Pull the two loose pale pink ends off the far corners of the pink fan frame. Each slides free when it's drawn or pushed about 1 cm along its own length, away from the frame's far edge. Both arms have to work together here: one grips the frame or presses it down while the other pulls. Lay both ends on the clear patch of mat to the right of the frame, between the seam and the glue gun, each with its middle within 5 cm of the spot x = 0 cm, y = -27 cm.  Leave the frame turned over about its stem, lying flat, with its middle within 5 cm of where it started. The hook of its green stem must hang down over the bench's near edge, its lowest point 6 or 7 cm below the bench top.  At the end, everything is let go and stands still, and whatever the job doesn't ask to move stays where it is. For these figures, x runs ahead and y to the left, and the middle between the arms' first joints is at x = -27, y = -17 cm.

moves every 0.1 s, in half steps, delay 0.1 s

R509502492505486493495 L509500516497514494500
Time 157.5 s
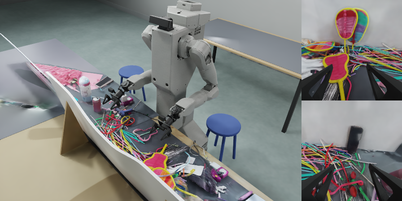C535 R419791654436539434428500569089e531777766 L507789569436536432427499568089e616777687

R517504489508474488494 L515502535498530489500
R521502484510466488491 L525504542496538484491
R518498484512468489494 L529506538496538484491
R524500478510466488491 L522506542496538484490
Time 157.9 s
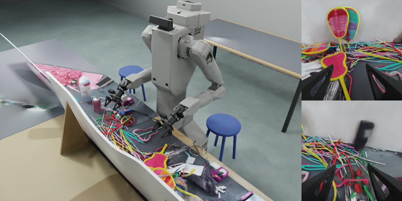C535 R424794651455550426416504553078e522778770 L511789576425540446444506583080e628774681

R527500476509468486494 L518506543496538484500
R532502473510466488492 L517506542496538484492
R534504472510466488495 L517506539496538484495
R537508472510466488491 L517506539496538484492
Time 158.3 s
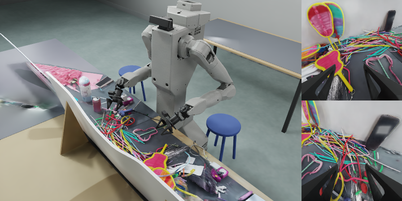C535 R432793645479557421406511532067e508778773 L514790584419547466468512594071e643767670

R534510472510468488494 L514508539498538486495
R540510469512468486491e399490508 L513508537496538484493
R538508468512468486495e394488502 L511508536496538484500
R537508469510466488491 L508508539495538486493
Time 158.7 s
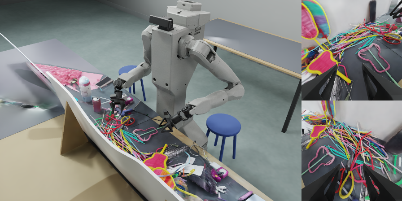C535 R443796638505564423403520511056e491778774 L516792591418555486494516599063e653760656

R535506468509468489494 L505510538495538486495
R541508465510468488491 L504510537498538486492
R545508464509468486495e401486469 L503510536498540486495
R541508462513484493490e368460486 L499508525493536487492
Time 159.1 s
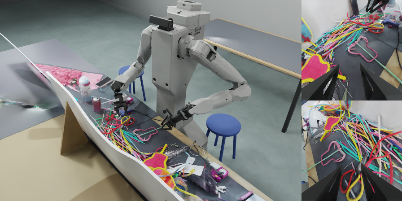C535 R455797630530565431406532489045e473775770 L517794600423563507521516596053e658753642

R535508468518500505493 L499508523493534487495
R525506480517504509500e370442492 L501506516498524491500
R539502475515504508493e386450474 L498506513499522493500
R544500468515506508493e410464455 L499510517498524491495
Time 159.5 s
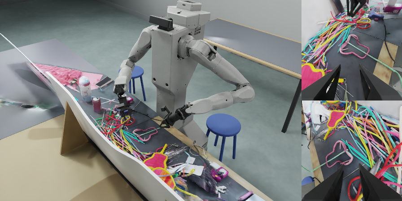C535 R463801625529573438405531493035e454769766 L518795605430569519540516590048e658749629

R548498464514506506500e433480442 L498510518496524490495
R560498459513504505494e449492430 L498506513495524491493
R561500455513504505493 L495508513498526491500
R556498454513506505500 L495510513498526491500
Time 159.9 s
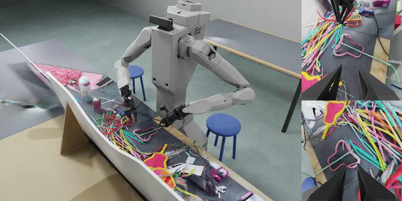C535 R474802620523580445404528500023e444766756 L517797610439573530556513582040e655748620

R557500450511506503493e491512416 L494510514496526490495
R556508454514506503493e495512415 L492510515495530488495
R533504462510506502500 L491506511496524493500
R526516460 L487506507495524494495
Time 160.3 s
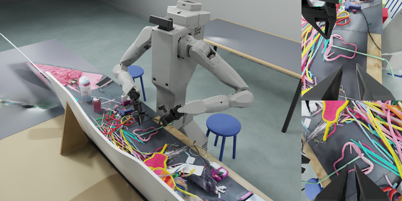C535 R485804613520585451404526505016e443769743 L517800615450577539570510571035e651748613

R533538462e493500454 L488512514496530490495
R519536480e473484465 L489520526498538486492
R500512492 L481512515495538488495
R475490490 L475514515493538490492
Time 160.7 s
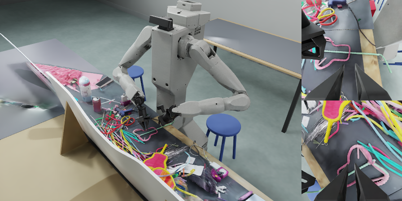C535 R492810608522585453404528506016e442769735 L517804619469583547586504551025e642751606

R482496495e459470488 L475516520495538488495
R493502501e451464485 L477522519497522494500
R489500502 L476520509500506500500
R480492493 L484522506
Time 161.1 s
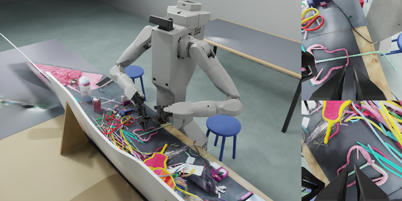C535 R490809607521585452404527506016e436765732 L512807623479585549593502537020e632756602

Re461468484 L497526511
R510508507e454462480 L495520510
L495512507
R479490489 L498512507
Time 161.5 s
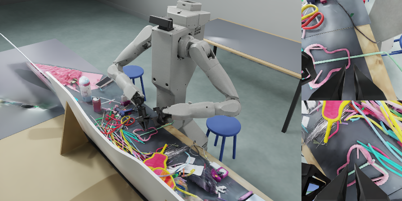C535 R491809607521585452404527506016e432761731 L512811624481585549593500537020e631758603

R496500498e468470483 L498516504
R512508508e467468482 L500520503
R503504506 L498518504
R488494492 L501510504
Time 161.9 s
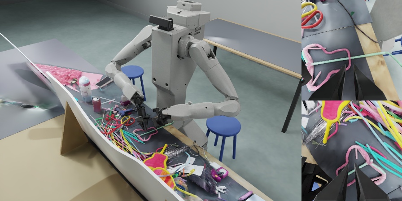C535 R491810608521586453404527506016e429758729 L512813624480585549593500537020e630759604

L501506504
R505506506 L501504504
R505504506 L500504503
L501504501
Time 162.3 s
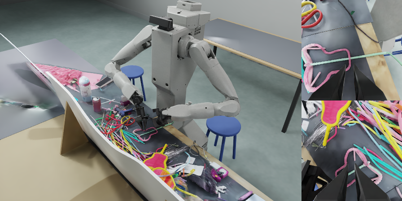C535 R489809607520585451404526507016e427757728 L512814624480585549593500537020e630759604

L500502503
hold
hold
hold
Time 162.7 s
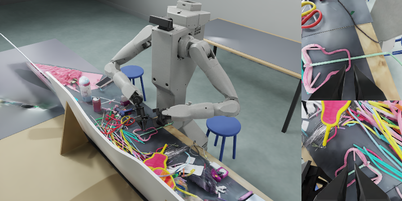C535 R489809607520585451404526507016e427757728 L512814624481585549593500536020e630759605

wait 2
L498530504
L498552510500502500500
L500552511
Re482480486 L500532508
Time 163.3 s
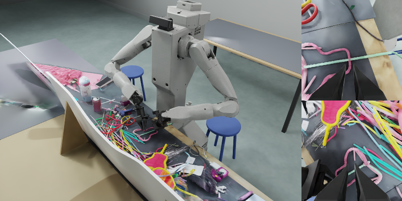C535 R489809607520585451404526507016e427756728 L512822626482585550594499535020e629761606

Re478476485 L497522500
R493496495 L497518497
R493494493 L497516497
R504502502 L499510499499500501479
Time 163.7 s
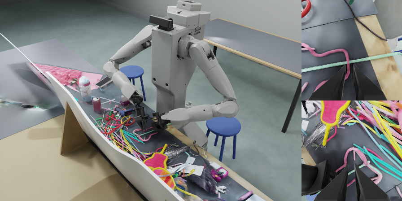C535 R488808606519585451404526507016e425754727 L511824626482585550594500535020e629762608

R507504505e490488493 L499510499499498501479
R503504503e490488493 L506510500500500497491
R497498497 L510510502500502494495
R497498497 L510510502
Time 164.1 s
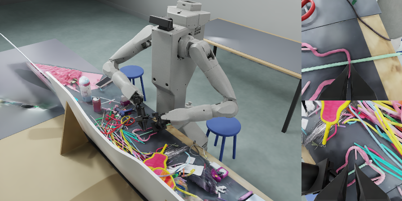C535 R490809607520585452404526506016e424753726 L510824625479585549593503536005e628762608

L510510502
R500512503501500504500 L510500502
R498518504501500507500 L510490502
R501520504500500508500 L508486503
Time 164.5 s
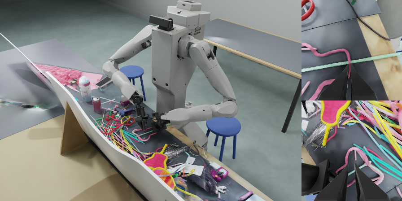C535 R489810607518586452403524507016e424753726 L510824626480585549594501535005e628763608

R501516504 L504488502
R504512502501500504500 L500486500
R503514503501500504500e495494488 L500484500
R504518504501500507500e493494487 L500482500
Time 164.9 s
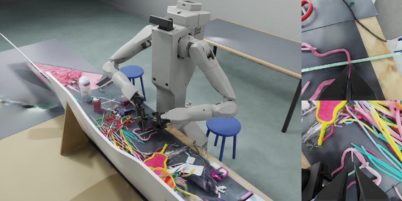C535 R488812608514586452402521508016e424753726 L511823627482585550594500535005e628762607

R501518504501500507500 L499480499
R497508494 L499484496
R499504496 L500490497
L500494497
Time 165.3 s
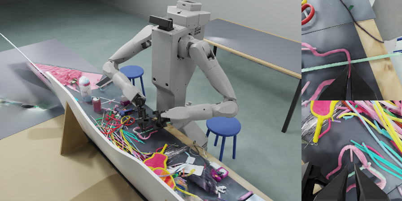C535 R489815609512587452402518508016e424753725 L511821627482585550594500534004e629762607

L501494499
L499496499
hold
hold
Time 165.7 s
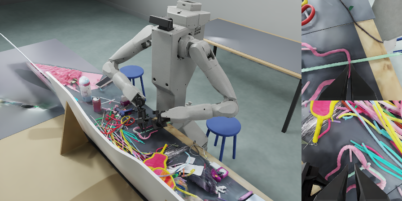C535 R489815608512587452402518508016e424753724 L511820627482585550594500534004e629762607

hold
R503510492
R506518486
R508520485
R510518491
R507516493
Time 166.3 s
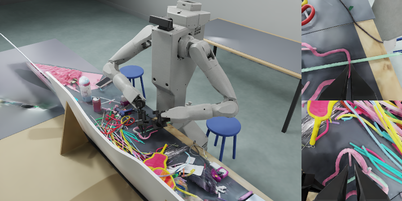C535 R489818605511587452402517508016e425754722 L511820627482585550594500534004e629762607

R506514497
R506512497
R506514497
R506516495
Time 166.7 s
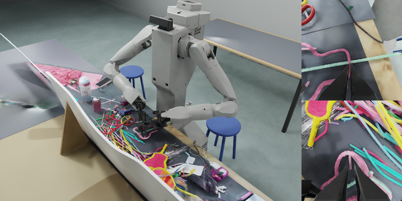C535 R489820604511587452402517508016e426755721 L511820627482585550594500535004e629762607

R504512499
R504506502
R504502504
R503502503
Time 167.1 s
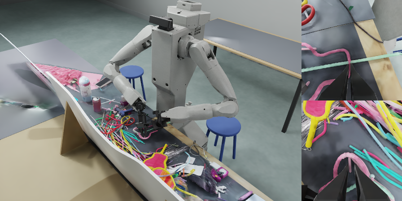C535 R489821603511587452402517508016e426755720 L511820627482585550594500534004e629762607

R503502503
R503502503
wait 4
R500500500499500501489
R500500500499500501489
hold
hold
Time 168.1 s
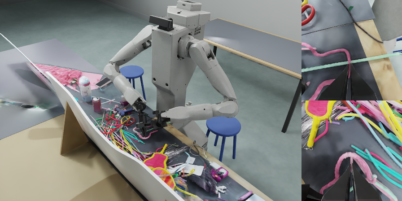C535 R490821603512586451402518507004e426755720 L511820627482585550594500535004e629762607

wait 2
R502506511
R506510524
R501510531
R499510534
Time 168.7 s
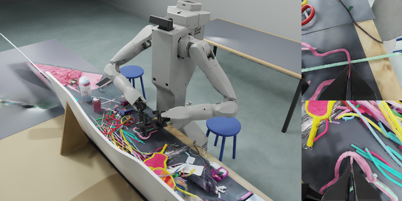C535 R491822606511586451402517508004e426755722 L511820627482585550594500534004e629762607

R493476525
R492440518
R493452525503484500500
R485478528504470504500e467464514
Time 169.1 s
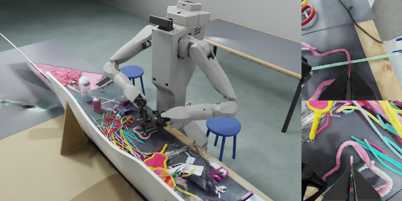C535 R492816612514587452402517504004e423752726 L511820627482585550594500534004e629762607

R469494540505466512500
R467500552505466512500
R470498565507464510500
R466496566507466510500
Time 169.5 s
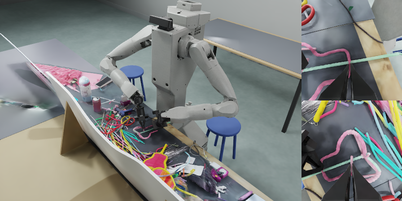C535 R487817622518590460403511480004e417745730 L511820627482585550594500534004e629762607

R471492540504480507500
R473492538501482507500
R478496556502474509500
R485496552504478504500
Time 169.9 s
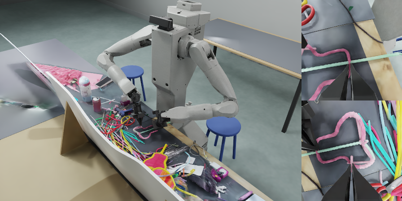C535 R484816632521591465408507463001e411737736 L511820627482585550594500534004e629762607

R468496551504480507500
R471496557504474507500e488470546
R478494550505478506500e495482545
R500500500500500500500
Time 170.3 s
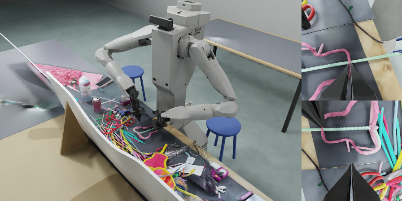C535 R478814641520593470414502449001e409731740 L511820627482585550594500534004e629762607

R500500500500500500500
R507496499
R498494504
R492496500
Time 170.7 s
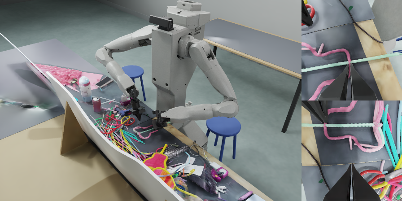C535 R480816642521593471415504448001e409732743 L511820627482585550594500534004e629762607

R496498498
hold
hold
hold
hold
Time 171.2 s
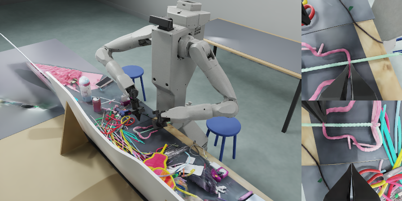C535 R479815642521593471414503448001e409731743 L511820627482585550594500534004e629762607

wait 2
R509502489489498494506
R515502478478496488506
R515506478474494486508
R512512486476494489506e524530541
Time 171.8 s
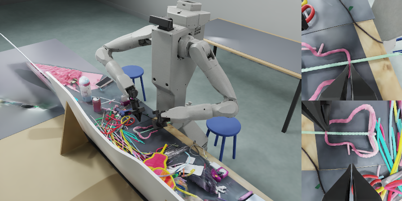C535 R481814637528587459416501446006e410732745 L511820627482585550594500534004e629762607

R506510492485496492500e527536541
R513516496485496489506e531538542
R520522504485496487506
R515522505488498490500
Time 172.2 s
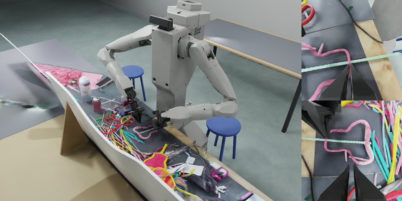C535 R482815633534579449418499443013e412736750 L511820627482585550594500534004e629762607

R508516500493498495500
R507514496e519526512
R509514495e522530509
R511514500
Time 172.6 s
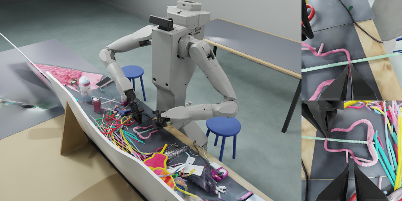C535 R481816631534576445418496443014e414738752 L511820627482585550594500534004e629762607

R519516512
R510506507
R504502502
hold
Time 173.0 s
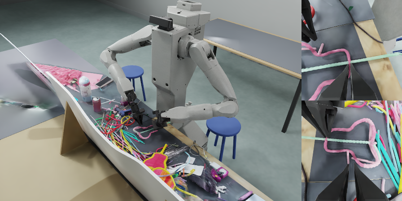C535 R483818633536577447418499443014e416740753 L511820627482585550594500534004e629762607

hold
R507504499
R513508499
R516512499
R514512501
R514512501e514518503
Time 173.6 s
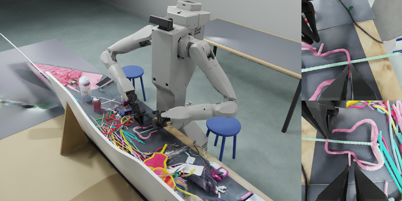C535 R485820632536577447418499442014e417742752 L511820627482585550594500534004e629762607

R511510500e514518506
R511510503
R506504503
hold
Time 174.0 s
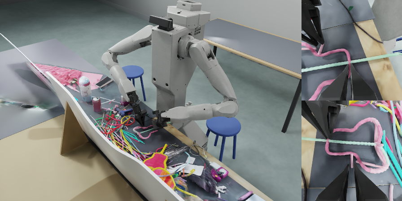C535 R487821633536577447418499443014e419744752 L511820627482585550594500534004e629762607

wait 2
R503504497
R505508493
R507510493
R510510493
R510510493
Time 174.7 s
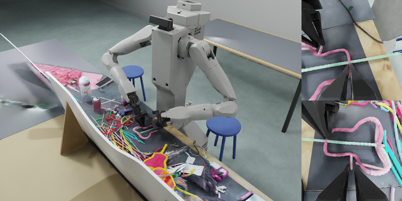C535 R487822632536577447418499443014e419745751 L511820627482585550594500534004e629762607

R507508496499500499491
R506504500499500499491
R504502502
hold
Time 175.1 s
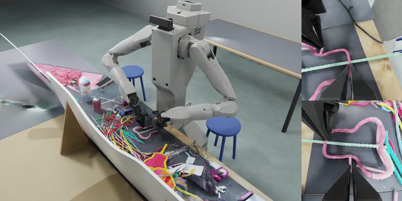C535 R488823631536576447418499442004e420746751 L511820627482585550594500534004e629762607

R503502503
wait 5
R494486511
R486472521
R477474540511494509500
R468484554523490519500
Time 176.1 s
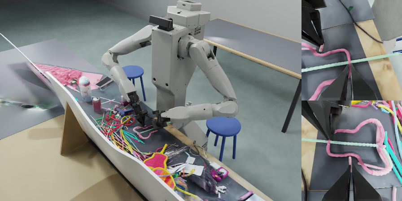C535 R487821636536579450419500442004e418743753 L511820627482585550594500534004e629762607

R465484557523486522500
R466482558519486521500
R472488550514490515500e489474521
R471492557516492515500e492476527
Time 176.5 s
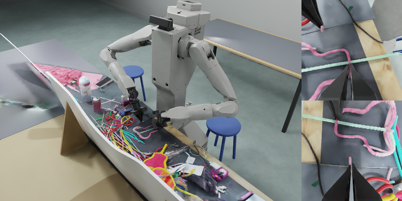C535 R482819648529589465425498434004e415737755 L511820627482585550594500534004e629762607

R472494564518490516500
R480494559516490515500
R479494549516490515500
R473490533515490516500
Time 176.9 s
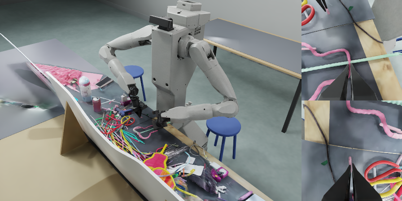C535 R478820661521596479429500429004e413732758 L511820627482585550594500534004e629762607

R476490527514492515500e475466479
R487492515507496507500e478470479
R487500507
R486506499
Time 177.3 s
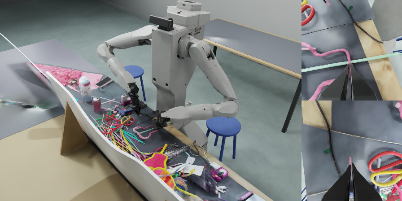C535 R476820666516598487432501426004e410729757 L511820627482585550594500534004e629762607

R490512504e515514522
R493512507e519520526
R497516514
R503522524
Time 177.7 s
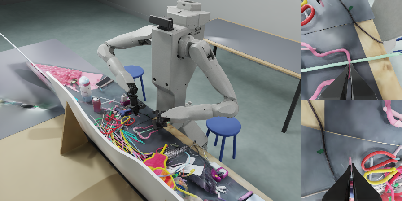C535 R474821664515598484432498426004e411730759 L511820627482585550594500534004e629762607

R497516514
R494510505e513512518
R494506503e512512516
R501506507
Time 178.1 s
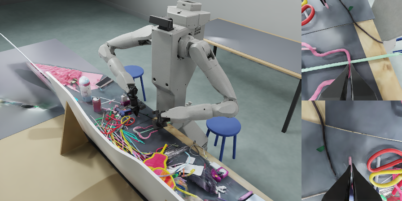C535 R473823665515598484432498426004e413731761 L511820627482585550594500534004e629762607

R507506510
hold
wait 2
R499500501500500500509
R500500500500500500509
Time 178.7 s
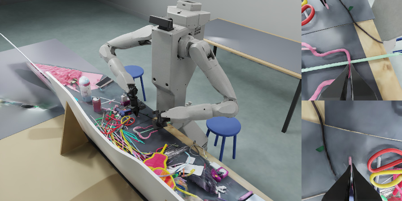C535 R474823666516598485432499426005e414732762 L511820627482585550594500534004e629762607

R499500501500500500506
hold
hold
hold
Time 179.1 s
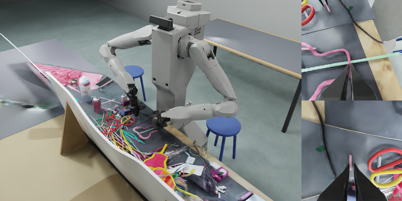C535 R473824667516598485432499426011e413731762 L511820627482585550594500534004e629762607

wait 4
R500472497
R500444494
R499444487499486496500
R493458471495472491500
R482470457492466491500
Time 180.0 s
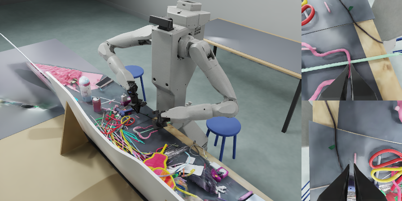C535 R476816667522597488440504420011e411727761 L511820627482585550594500534004e629762607

R485474454493466493500e491498476
R490476447492466491500e497514470
R499482446493466487500
R507492458501464486500
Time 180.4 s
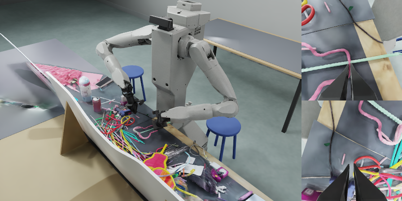C535 R474811659533594491461505408011e408726754 L511820627482585550594500534004e629762607

R501488442496464490500e499524446
R492480420491466490500e503528441
R500486426492466488500
R511498447499464487500
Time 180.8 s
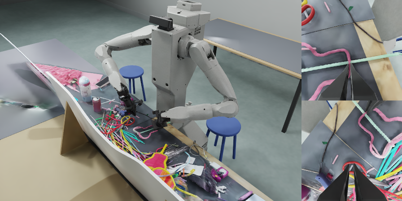C535 R473808647542591498486504401011e408729744 L511820627482585550594500534004e629762607

R508492438496464487500
R502486428493466487500e509524427
R502486428493466487500e513526428
R510494440495466488500
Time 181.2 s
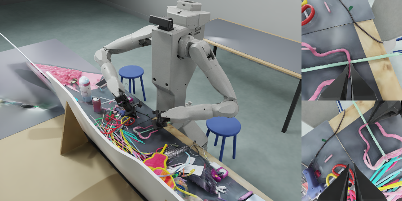C535 R473806636549587507512502401011e409732730 L511820627482585550594500534004e629762607

R515502451498466489500
R516498455496466487500
R512494454495466486500
R510508464496480493500
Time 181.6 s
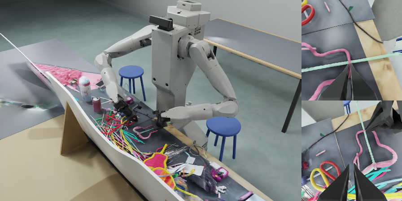C535 R476807630554582520536499407011e411735719 L511820627482585550594500534004e629762607

R510520472499494499500
R511524482e518524487
R507524490e516524494
R507520496
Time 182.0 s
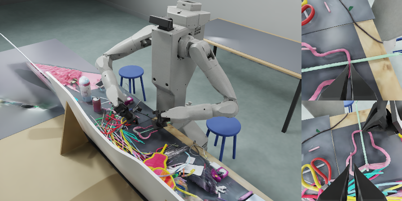C535 R477810625554582520538497408011e413737713 L511820627482585550594500534004e629762607

R506514497
R503514497
R502516496
R504518499
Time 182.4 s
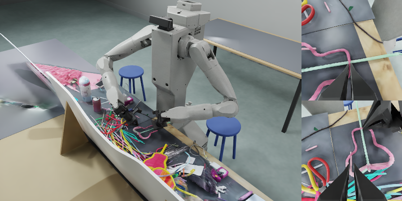C535 R477813625554582520538498408011e415739713 L511820627482585550594500534004e629762607

R504516499
R504508499
R504504499
R503502497
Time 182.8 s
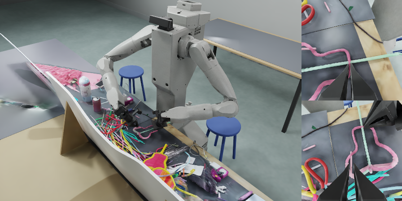C535 R477815625554582521538498408011e415740713 L511820627482585550594500534004e629762607

R503502497
hold
hold
hold
hold
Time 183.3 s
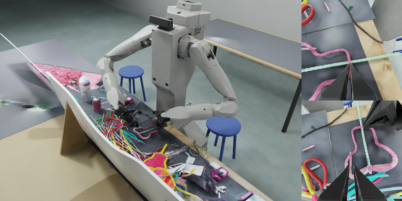C535 R477815625554582520538498408011e416741713 L511820627482585550594500534004e629762607

R503508500
R504516502
R507518505
R507518507
R505516506
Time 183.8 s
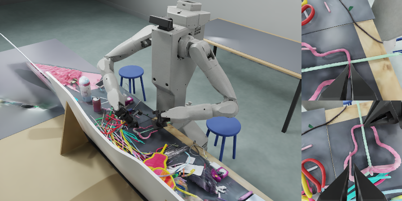C535 R478818625554582520538498408011e416741713 L511820627482585550594500534004e629762607

R503514503
R501514501
R500512500
R501508501e507512505
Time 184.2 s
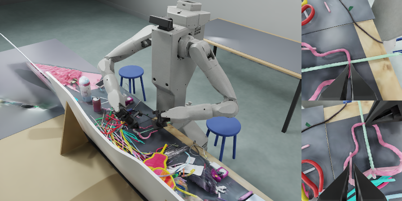C535 R478820625554582520538497408011e417743713 L511820627482585550594500534004e629762607

Re507510505
R501504504
hold
hold
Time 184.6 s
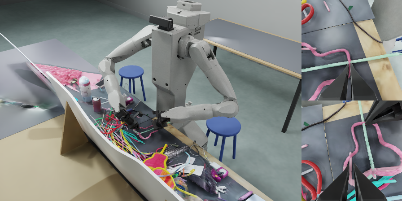C535 R479821625554582520538497408011e418744713 L512820627482585550594499535004e629762607

hold
R499500501500500500493
R500500500500500500493
hold
hold
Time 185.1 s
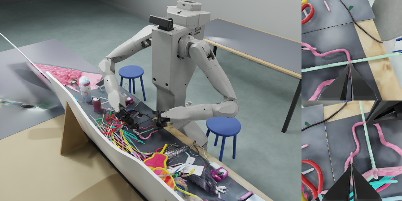C535 R478821625553582520539498408003e418744713 L511820627482585550594499535004e629762607

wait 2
R508500503
R514500506
R517502506
R515500508
R518500508
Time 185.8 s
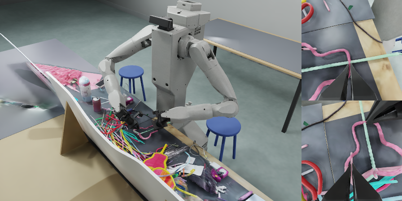C535 R479821626553583520538498407003e418744713 L512820627483585550594498535004e629762607

R521500508
R525500510
R525500510
R522500509
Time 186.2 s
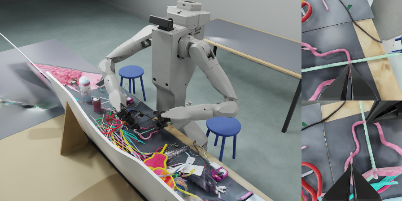C535 R480821626552583519537498407003e418744714 L513821627483585550594498535004e629761607

R519500509
R519500509
R512500508
R508500503
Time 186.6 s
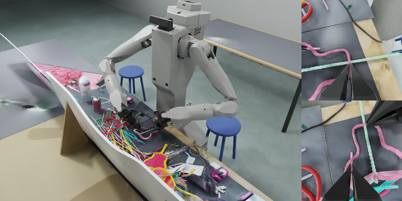C535 R482821627553583519538497407003e418745714 L513821627483585550594498535005e629761607

R507500502
R506500503
R504500502
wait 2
R509506495
R513512488
R512510489
R515506486
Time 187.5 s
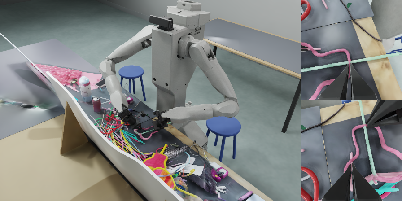C535 R483822626553582520538498408003e419745712 L513821626484586549594497535005e629761607

R515504484 L497496503
R516504482 L496496504
R518502478 L494494505
R519500477 L493494507
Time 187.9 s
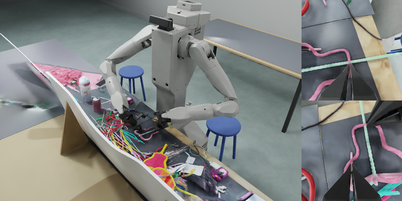C535 R484823625552583522539499408003e420746711 L514822625485586549594497535004e630761606

R520498474 L493492507
R520496474 L493492510
R519494477494502497500 L491492511503500506496
R518494478494502497500 L491492514503500506496
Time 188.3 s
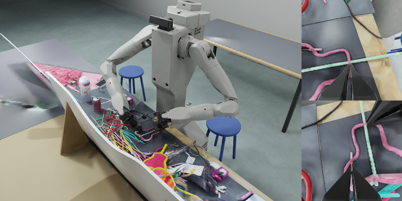C535 R484824624551583523540501408003e421747709 L514822624485586548593497535004e630761606

R516494479494502497500 L489490515504500504496
R516494479494504497500 L490490512504502504496
R516494479494504497500e509508498 L490490512504502504496
R518494481494504497500 L491490514504502504496
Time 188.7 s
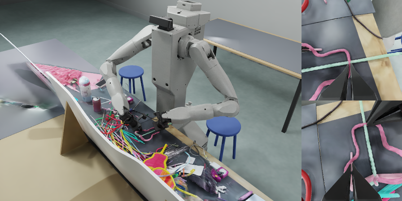C535 R484824623551583523540501408003e421747708 L514822624484586548593497536004e630761606

R518496484494502497500 L491490514504502504496
R518494481493502495500 L488490514504502504496
R516494479493502495500 L490490512504502504496
R509490486493502495500 L490490512504502504496
R503486492494504497500 L489490515504502504496
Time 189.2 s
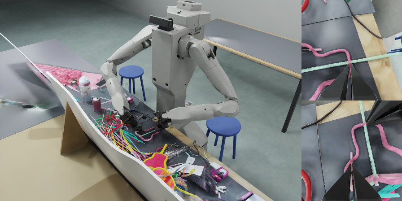C535 R484824623551583523540501408003e422747709 L514822624484586548593497536004e630761606

R499486496494504497500 L491490514504502504496
R499486493496502496500 L490490512
R499488493 L491492511
R495488494 L491494508
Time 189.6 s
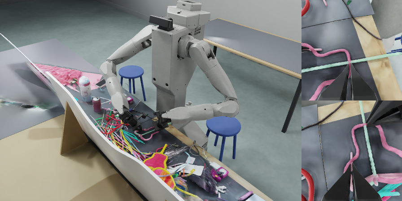C535 R484823625552583522539500408003e421747711 L514822625484586549594497535004e630761607

R492486497 L494494505
R490486498 L496496504
R490488495 L497498503
R492490491
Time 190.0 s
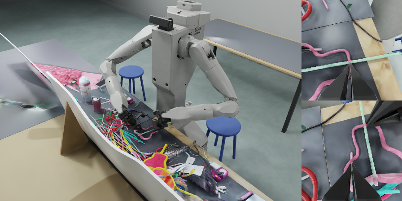C535 R483822626553582522539499408003e420746712 L513821626483585550594498535004e629761607

R493492490
R496492490
R496492490
R498494491
R499496493
R500496494
R500498497
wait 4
R494498500
R489500502
R487500504
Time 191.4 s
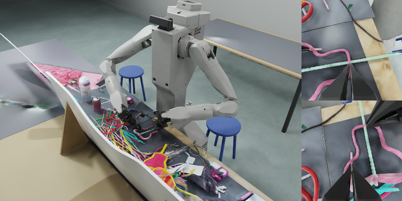C535 R482822626554582521539498408003e420746713 L512821626483585549594499535004e629761607

R488506505 L503498500
R490512507 L503494500
R491516505 L504492502
R488520505 L503490500
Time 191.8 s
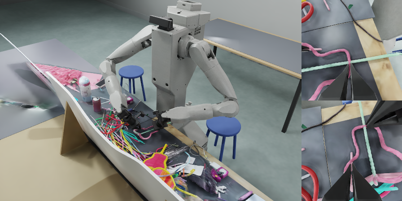C535 R482822626555581520539497408003e419746713 L512820626483585549594499535004e629761607

R487516504 L501492501
R486514505 L501492504
R487512507 L501492504
R487512507 L501492504
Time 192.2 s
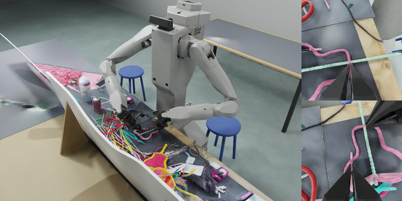C535 R482822625555581520539496408003e420746713 L512820626483585549593498536004e629761606

R487510507 L501494504
R488508505 L501494504
R493506504 L503496503
R494504503 L503496503
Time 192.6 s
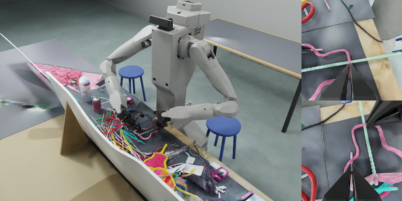C535 R482823625555581520539497408003e420746713 L512819626482585549593499536005e629761606

R496502501
hold
R503498500 L503504497
L503504497
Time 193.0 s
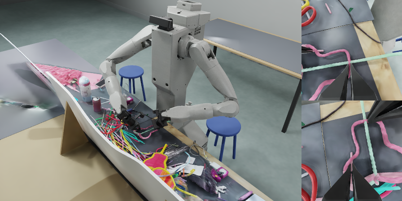C535 R481823625554582521539498408003e420746712 L512818627482585550594500535005e629761606

L501504499
L501504499
hold
R509498492
R512498484
R515500481
R519498480
R518498484
R512500486
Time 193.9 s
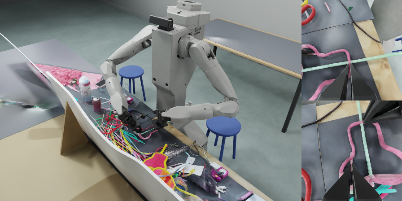C535 R484823622554582521539497408003e421747710 L512819626482585549594499535005e629761606

R510500488
R510500488
R512498489
R507498493
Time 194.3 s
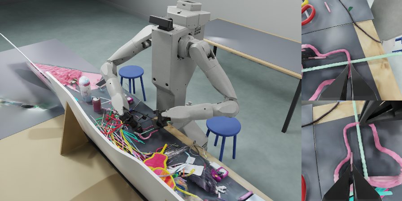C535 R486823620554582521539498408003e422748708 L512819626482585550594499535005e629761606

R503498497
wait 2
R500496494
R502494490
R496464493
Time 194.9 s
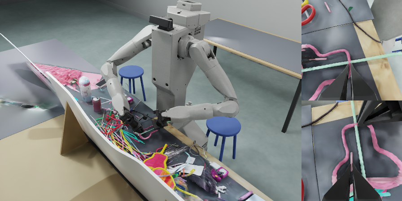C535 R486823620554582521539498408003e422747707 L512819626482585550594499535005e629761606

R492434497
R476436522
R456456541
R452478557
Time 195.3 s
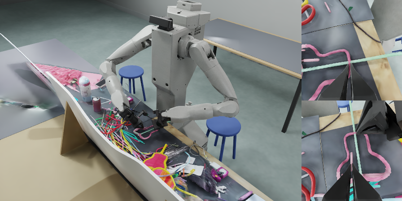C535 R484812622554582520539496408003e419744711 L512819626482585550594499535005e629761606

R466494569
R484500574503502497500
R494504568
R501510569504500496500
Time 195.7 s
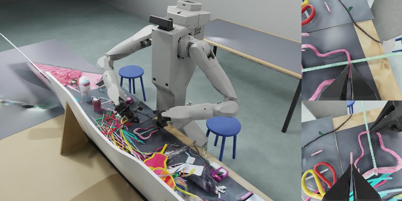C535 R478812635554581521538498407003e414741723 L512819626482585550594499535005e629761606

R507508572
R511506571502498496500e502504561
R505512571504500496500e504504561
R503518565504500496500
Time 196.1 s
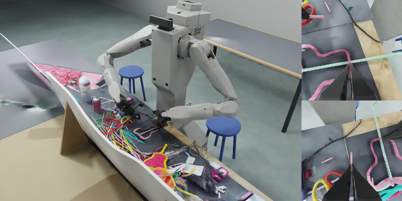C535 R481813647557579522538499408003e413740733 L512819626482585550594499535005e629761606

R499514550
R496518531
R495524518
R499526514
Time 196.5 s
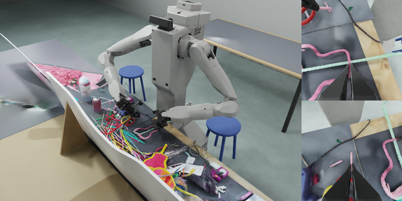C535 R480817654557579523538499407003e414740739 L512819626482585550594499535005e629761606

R498522513
R497518508
R495516507
R497516508
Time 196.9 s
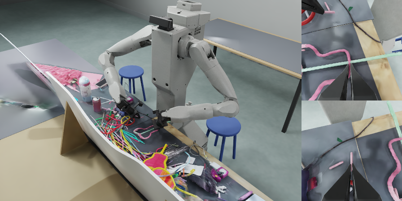C535 R479820656557579523538499408003e414741740 L512819626482585550594499535005e629761606

R500516508
R500516508
R500510506
R500504503
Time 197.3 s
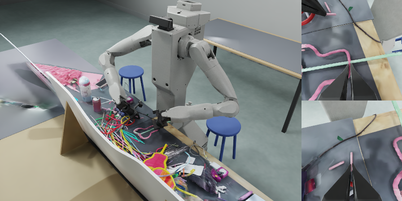C535 R479822657557579523538499408003e415742740 L512819626482585550594499535005e629761606

hold
hold
R499502501501500499509 L497478497
R500502500501500499509 L495456494
R497472500500500500507 L492444494514500509496
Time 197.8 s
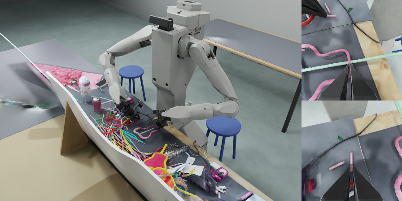C535 R478823657557579523538499408010e415741741 L512816627483584551594499534005e629761606

R496440501 L489446491528500518496
R493428498485500492500 L499460487532500517496
R481432485469500487500 L506472492532500514496
R478438485465500486500 L504470502535500517496
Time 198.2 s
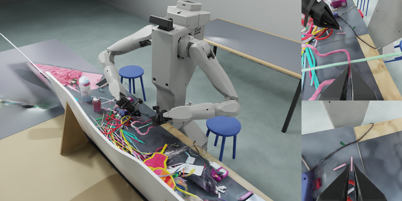C535 R479812656562577515538487409011e413738746 L509804624472570566594504535005e630760605

R481444491468500486500 L501466501535502517496
R484444482467498484500 L500466497533502516496
R480446478465498486500 L499466496533500516496
R480450475465498486505e504490537 L494466497535500517496
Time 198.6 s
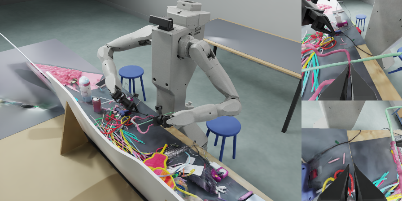C535 R476802653569573500537465414011e411732753 L509797623467551579593507535005e632760607

R484452477467498484505e506494533 L496470501535500517496
R485456475468500483500 L494470500535500517496
R486458472467498484500 L493468501536500519496e491506502
R482458468467498484500 L494472500536500519496e490502495
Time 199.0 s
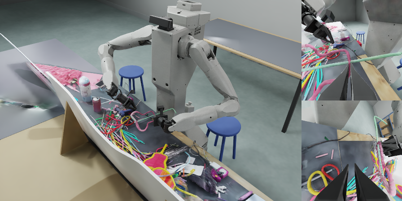C535 R473790646578560483532438428015e412731759 L507788624461521590592510537005e630763610

R479458462467500484500 L496474498533500516496
R482464462468500486500 L493472493532500517496
R485468465468498486500 L490468493532500520495
R489470464467498484505 L489472502535500520496e480510499
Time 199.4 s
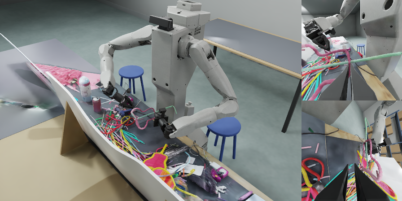C535 R469782638584546470525420446015e412731759 L507782623461495592591512539005e628764611

R493470460465498483505 L490476507535500520496e482506492
R489466456461498484505e443418444 L492478500532502517496
R476444438450498481500e449428438 L492476488532500517496
R470438429443498479500e462452437 L489478497533500518496
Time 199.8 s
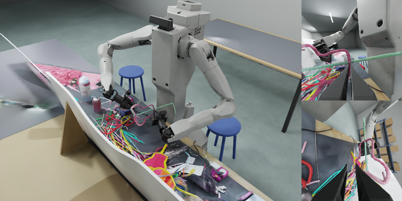C535 R471780634587534464517411457021e410729756 L507777623464468588590513542005e624768613

R475442434439496478500e476476441 L488480508535500520496e473518509
R490452442440494476500e488502443 L490486512536500519496e474514505
R499458446440494476500e498518442 L493488507533502518496
R512472454443494476500e505530444 L492490491518498511496
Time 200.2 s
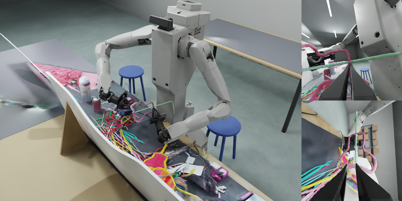C535 R468772626590514458508402484021e407726749 L505773625471442576588514545005e619771615

R517480460446494476500e511538444 L493498498506498503496
R517490474464496484500e507528458 Le501488477
R521498481482498492500e506516471 Le503484470
R520506490
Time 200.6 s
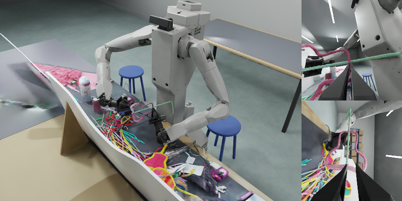C535 R471770620591494459497400508021e408730742 L504774626471439574588513545005e618772615

R515500489 L500496489
R513496491
R515494489 L501502507e501484472
R517494489 L501502504e501484469
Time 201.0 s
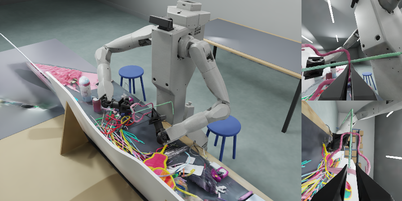C535 R472770619591495459498400508021e408731741 L504773625471439574588514546005e618770613

R516496491 L502498496
R510496493 L498494489
R504498496
L500504508
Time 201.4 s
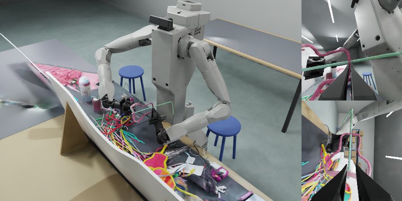C535 R474770618591495459498400508021e409732740 L504773624471440574588514546005e618769610

L501504504
hold
hold
hold
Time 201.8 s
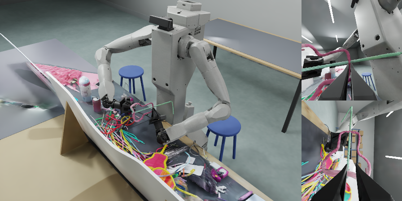C535 R475770618591495459498400508021e409732740 L504773625471439574588514546005e618769610

hold
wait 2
R510506496
R520510492
R524510491
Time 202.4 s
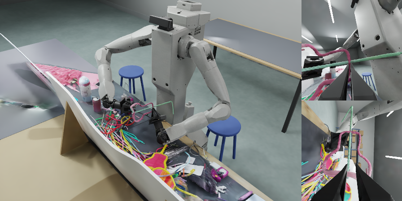C535 R476771617591495459498400509021e409732739 L504773625471439574588514546005e618769610

R522510491
R516510494
R514508495
R510508496
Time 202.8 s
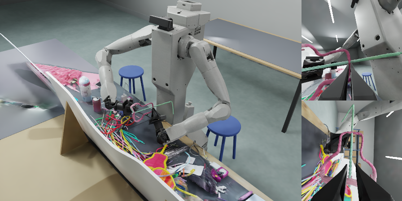C535 R480772616591494459498400509021e410734737 L504773625471439574588514546005e618769610

R510504496
R512502495
R510502496
R504502499501500499478
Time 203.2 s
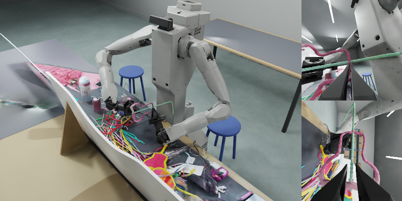C535 R482772615591495459498400509021e410735736 L504773625471439574588514546005e618769610

R501502501501500499478
R500502503501500501490
R499502501500500503494
R499504501500500503495
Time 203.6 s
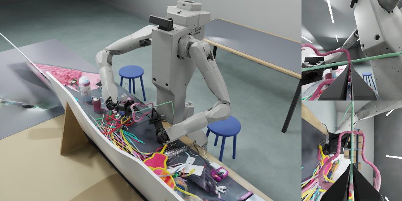C535 R482772615591493459496400508005e410735736 L504773625471440574587515546005e618769610

R500504500500498503495
hold
hold
R500504503
R500504503
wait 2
L500498500500500500514
L500498500500500500512
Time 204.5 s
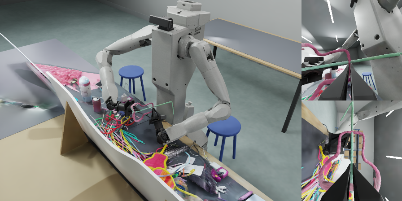C535 R482772615591494459497400508005e410735736 L504773625471440575588515546006e618769610

L499500499500500500509
R499496499
R500496497
R499496499
R499496499 L512500478489502497500
L520498457478500491500
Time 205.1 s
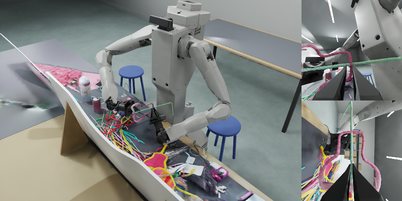C535 R482773615591495460498400508005e410735736 L504773624471440575588514546015e620767607

R504498502514500506495 L530498438465500486500
R508498506528500513495 L536496429460500483500
R512490510530498515495 L537494431460502483508e540420422
R505486506529500517495 L535492432461502481508e536416427
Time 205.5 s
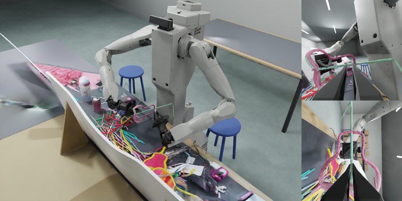C535 R485776617591509460506401491005e409732736 L510772611465462586589516543017e625757598

R500488500517500509495 L523496454474502489505
R503488500515500508495 L525492453476502489500
R506498503523500514495 L526494449472502487500
R508500506521498511495 L524498461475502488500e520444463
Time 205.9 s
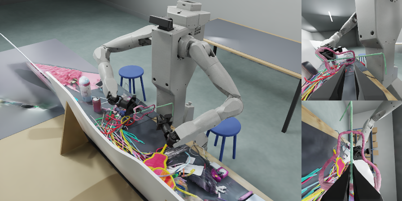C535 R486777618590525463516405473005e406727735 L514771602464482592591516539022e630745588

R504488496515498508495 L529494452475500488508e521436461
R502492493521500511495e496492490 L530486435472500487508
R503500497518500514495e500500494 L528488445474502489505
R513496499519500509495 L515492470486502494500
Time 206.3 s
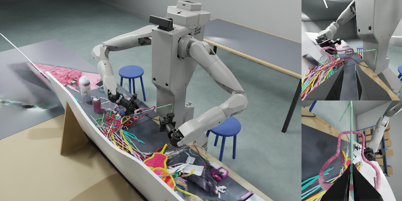C535 R485776617587538467525411462005e404723733 L519768591463501593592515537029e633736583

R517510506531500513495 L507502493
R513516505533498518495 L501508507e499486490
R507498490528498518495e503506468 L502508509e500484489
R506498486526500517495e510520469 L503504503
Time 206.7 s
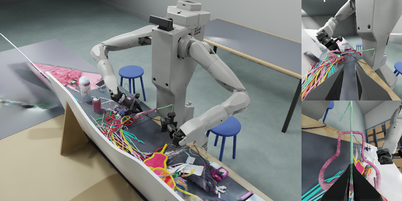C535 R486781620581555479535426443005e403721728 L520770592465502594593512535029e633733581

R516512496532500514495 L498492489
R522536512538498514495
R516526499533498516495e513522455 L505512509
R503514486528500518495e519530456 L503506506e502484490
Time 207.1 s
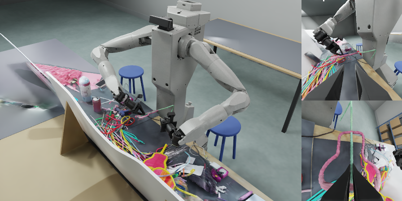C535 R489787622573568496544448427005e405723720 L519768590464503593593514535029e633732580

R508516485528502515495 Le500482489
R515538502535500514495 L499496496
R513538499535498517495e525530444 L496490490
R509528489532500517495e532536446
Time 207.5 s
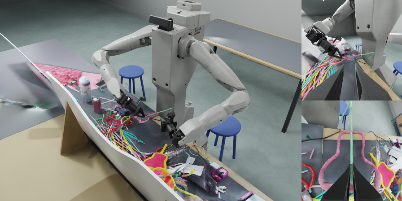C535 R489793623564576513549473418005e408727711 L519768590464503593592515535029e633731579

R511526485530502515495 L504508507
R513540496533500516495 L501504504
R510544499535498517495e536532442 Le500484492
R507550490519500509495e538544468 Le500482489
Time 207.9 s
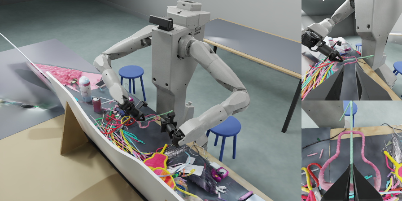C535 R489800622553579531551499414005e413732701 L520769591464502593593514535029e633730578

R511562485 L500496497
R510574499 L497492494
R501568507
R501550499e525540510 L501506504
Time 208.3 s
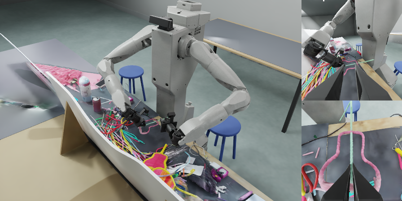C535 R490812621553578533551502414005e419739698 L520768590464503593593514535029e633728577

R504538496e525538510 L500504503
R510532496
R508530503 Le499488493
R503522500 Le500486492
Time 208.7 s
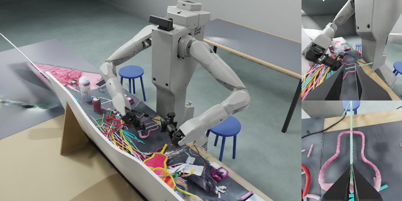C535 R490818620553578532551502414005e422744699 L519769591464502593593514535029e633728577

R502516496
R502510496 L500496497
R504510499e511516506
R504514499e512518508 L503504503
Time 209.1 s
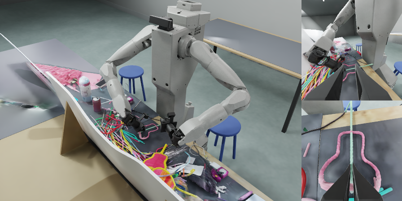C535 R490820620553579532551501414005e423745699 L519768590464503593593514535029e632727576

R506518500 L501504501
R503512497
R503504497
hold
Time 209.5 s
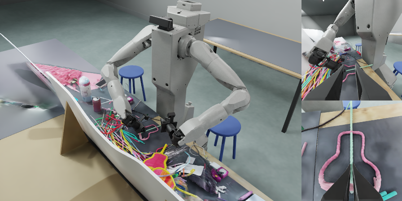C535 R490823620553578532550501414005e425747699 L520769591465503593593514535029e632727576

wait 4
R501500499499500499514
R500500500499500499513
R500500500500500500511
hold
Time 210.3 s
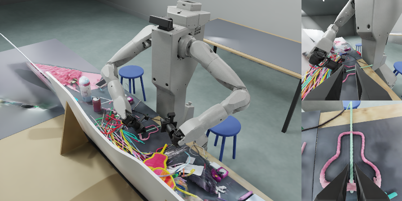C535 R490823620553578532551501414016e425747699 L520769591465503593593514535029e632727576

hold
hold
R492472497
R483444491
R472418487500500500509
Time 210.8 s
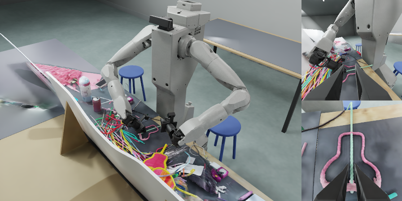C535 R491821621553578533551501414016e424746699 L520769591465503593593514535029e632727576

R454406480497502500509
R439396480496502501514
R433392486499502501510e449428503
R455432492500502503506e465446500
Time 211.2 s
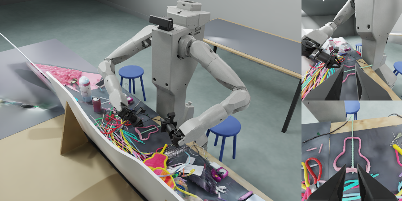C535 R482801618555577532551500414033e418739700 L520769591465503593593514535029e632726576

R473468492
R493494498
R507506507
R504504504
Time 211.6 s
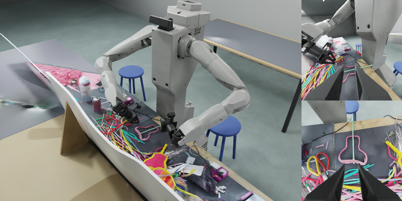C535 R478797616553579531550500413034e414733700 L520769591465503593593514535029e632726576

hold
hold
hold
hold
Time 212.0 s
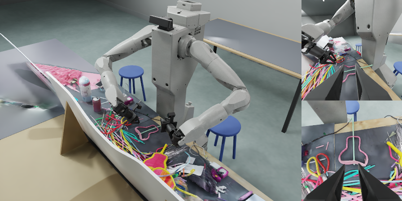C535 R478797616553579531550500413034e414733700 L520769591465503593593514535029e632726576

hold
hold
hold
hold
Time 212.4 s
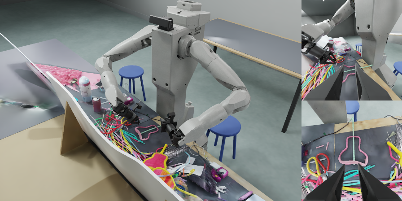C535 R478797616553579531550500413034e414733700 L520769591465503593593514535029e632726576

hold
hold
hold
hold
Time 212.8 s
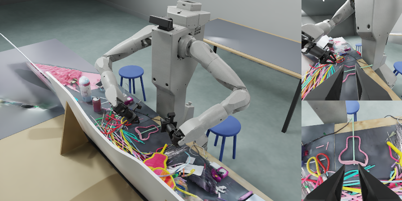C535 R478797616553579531550500413034e414733700 L520769591465503593593514535029e632726576

done
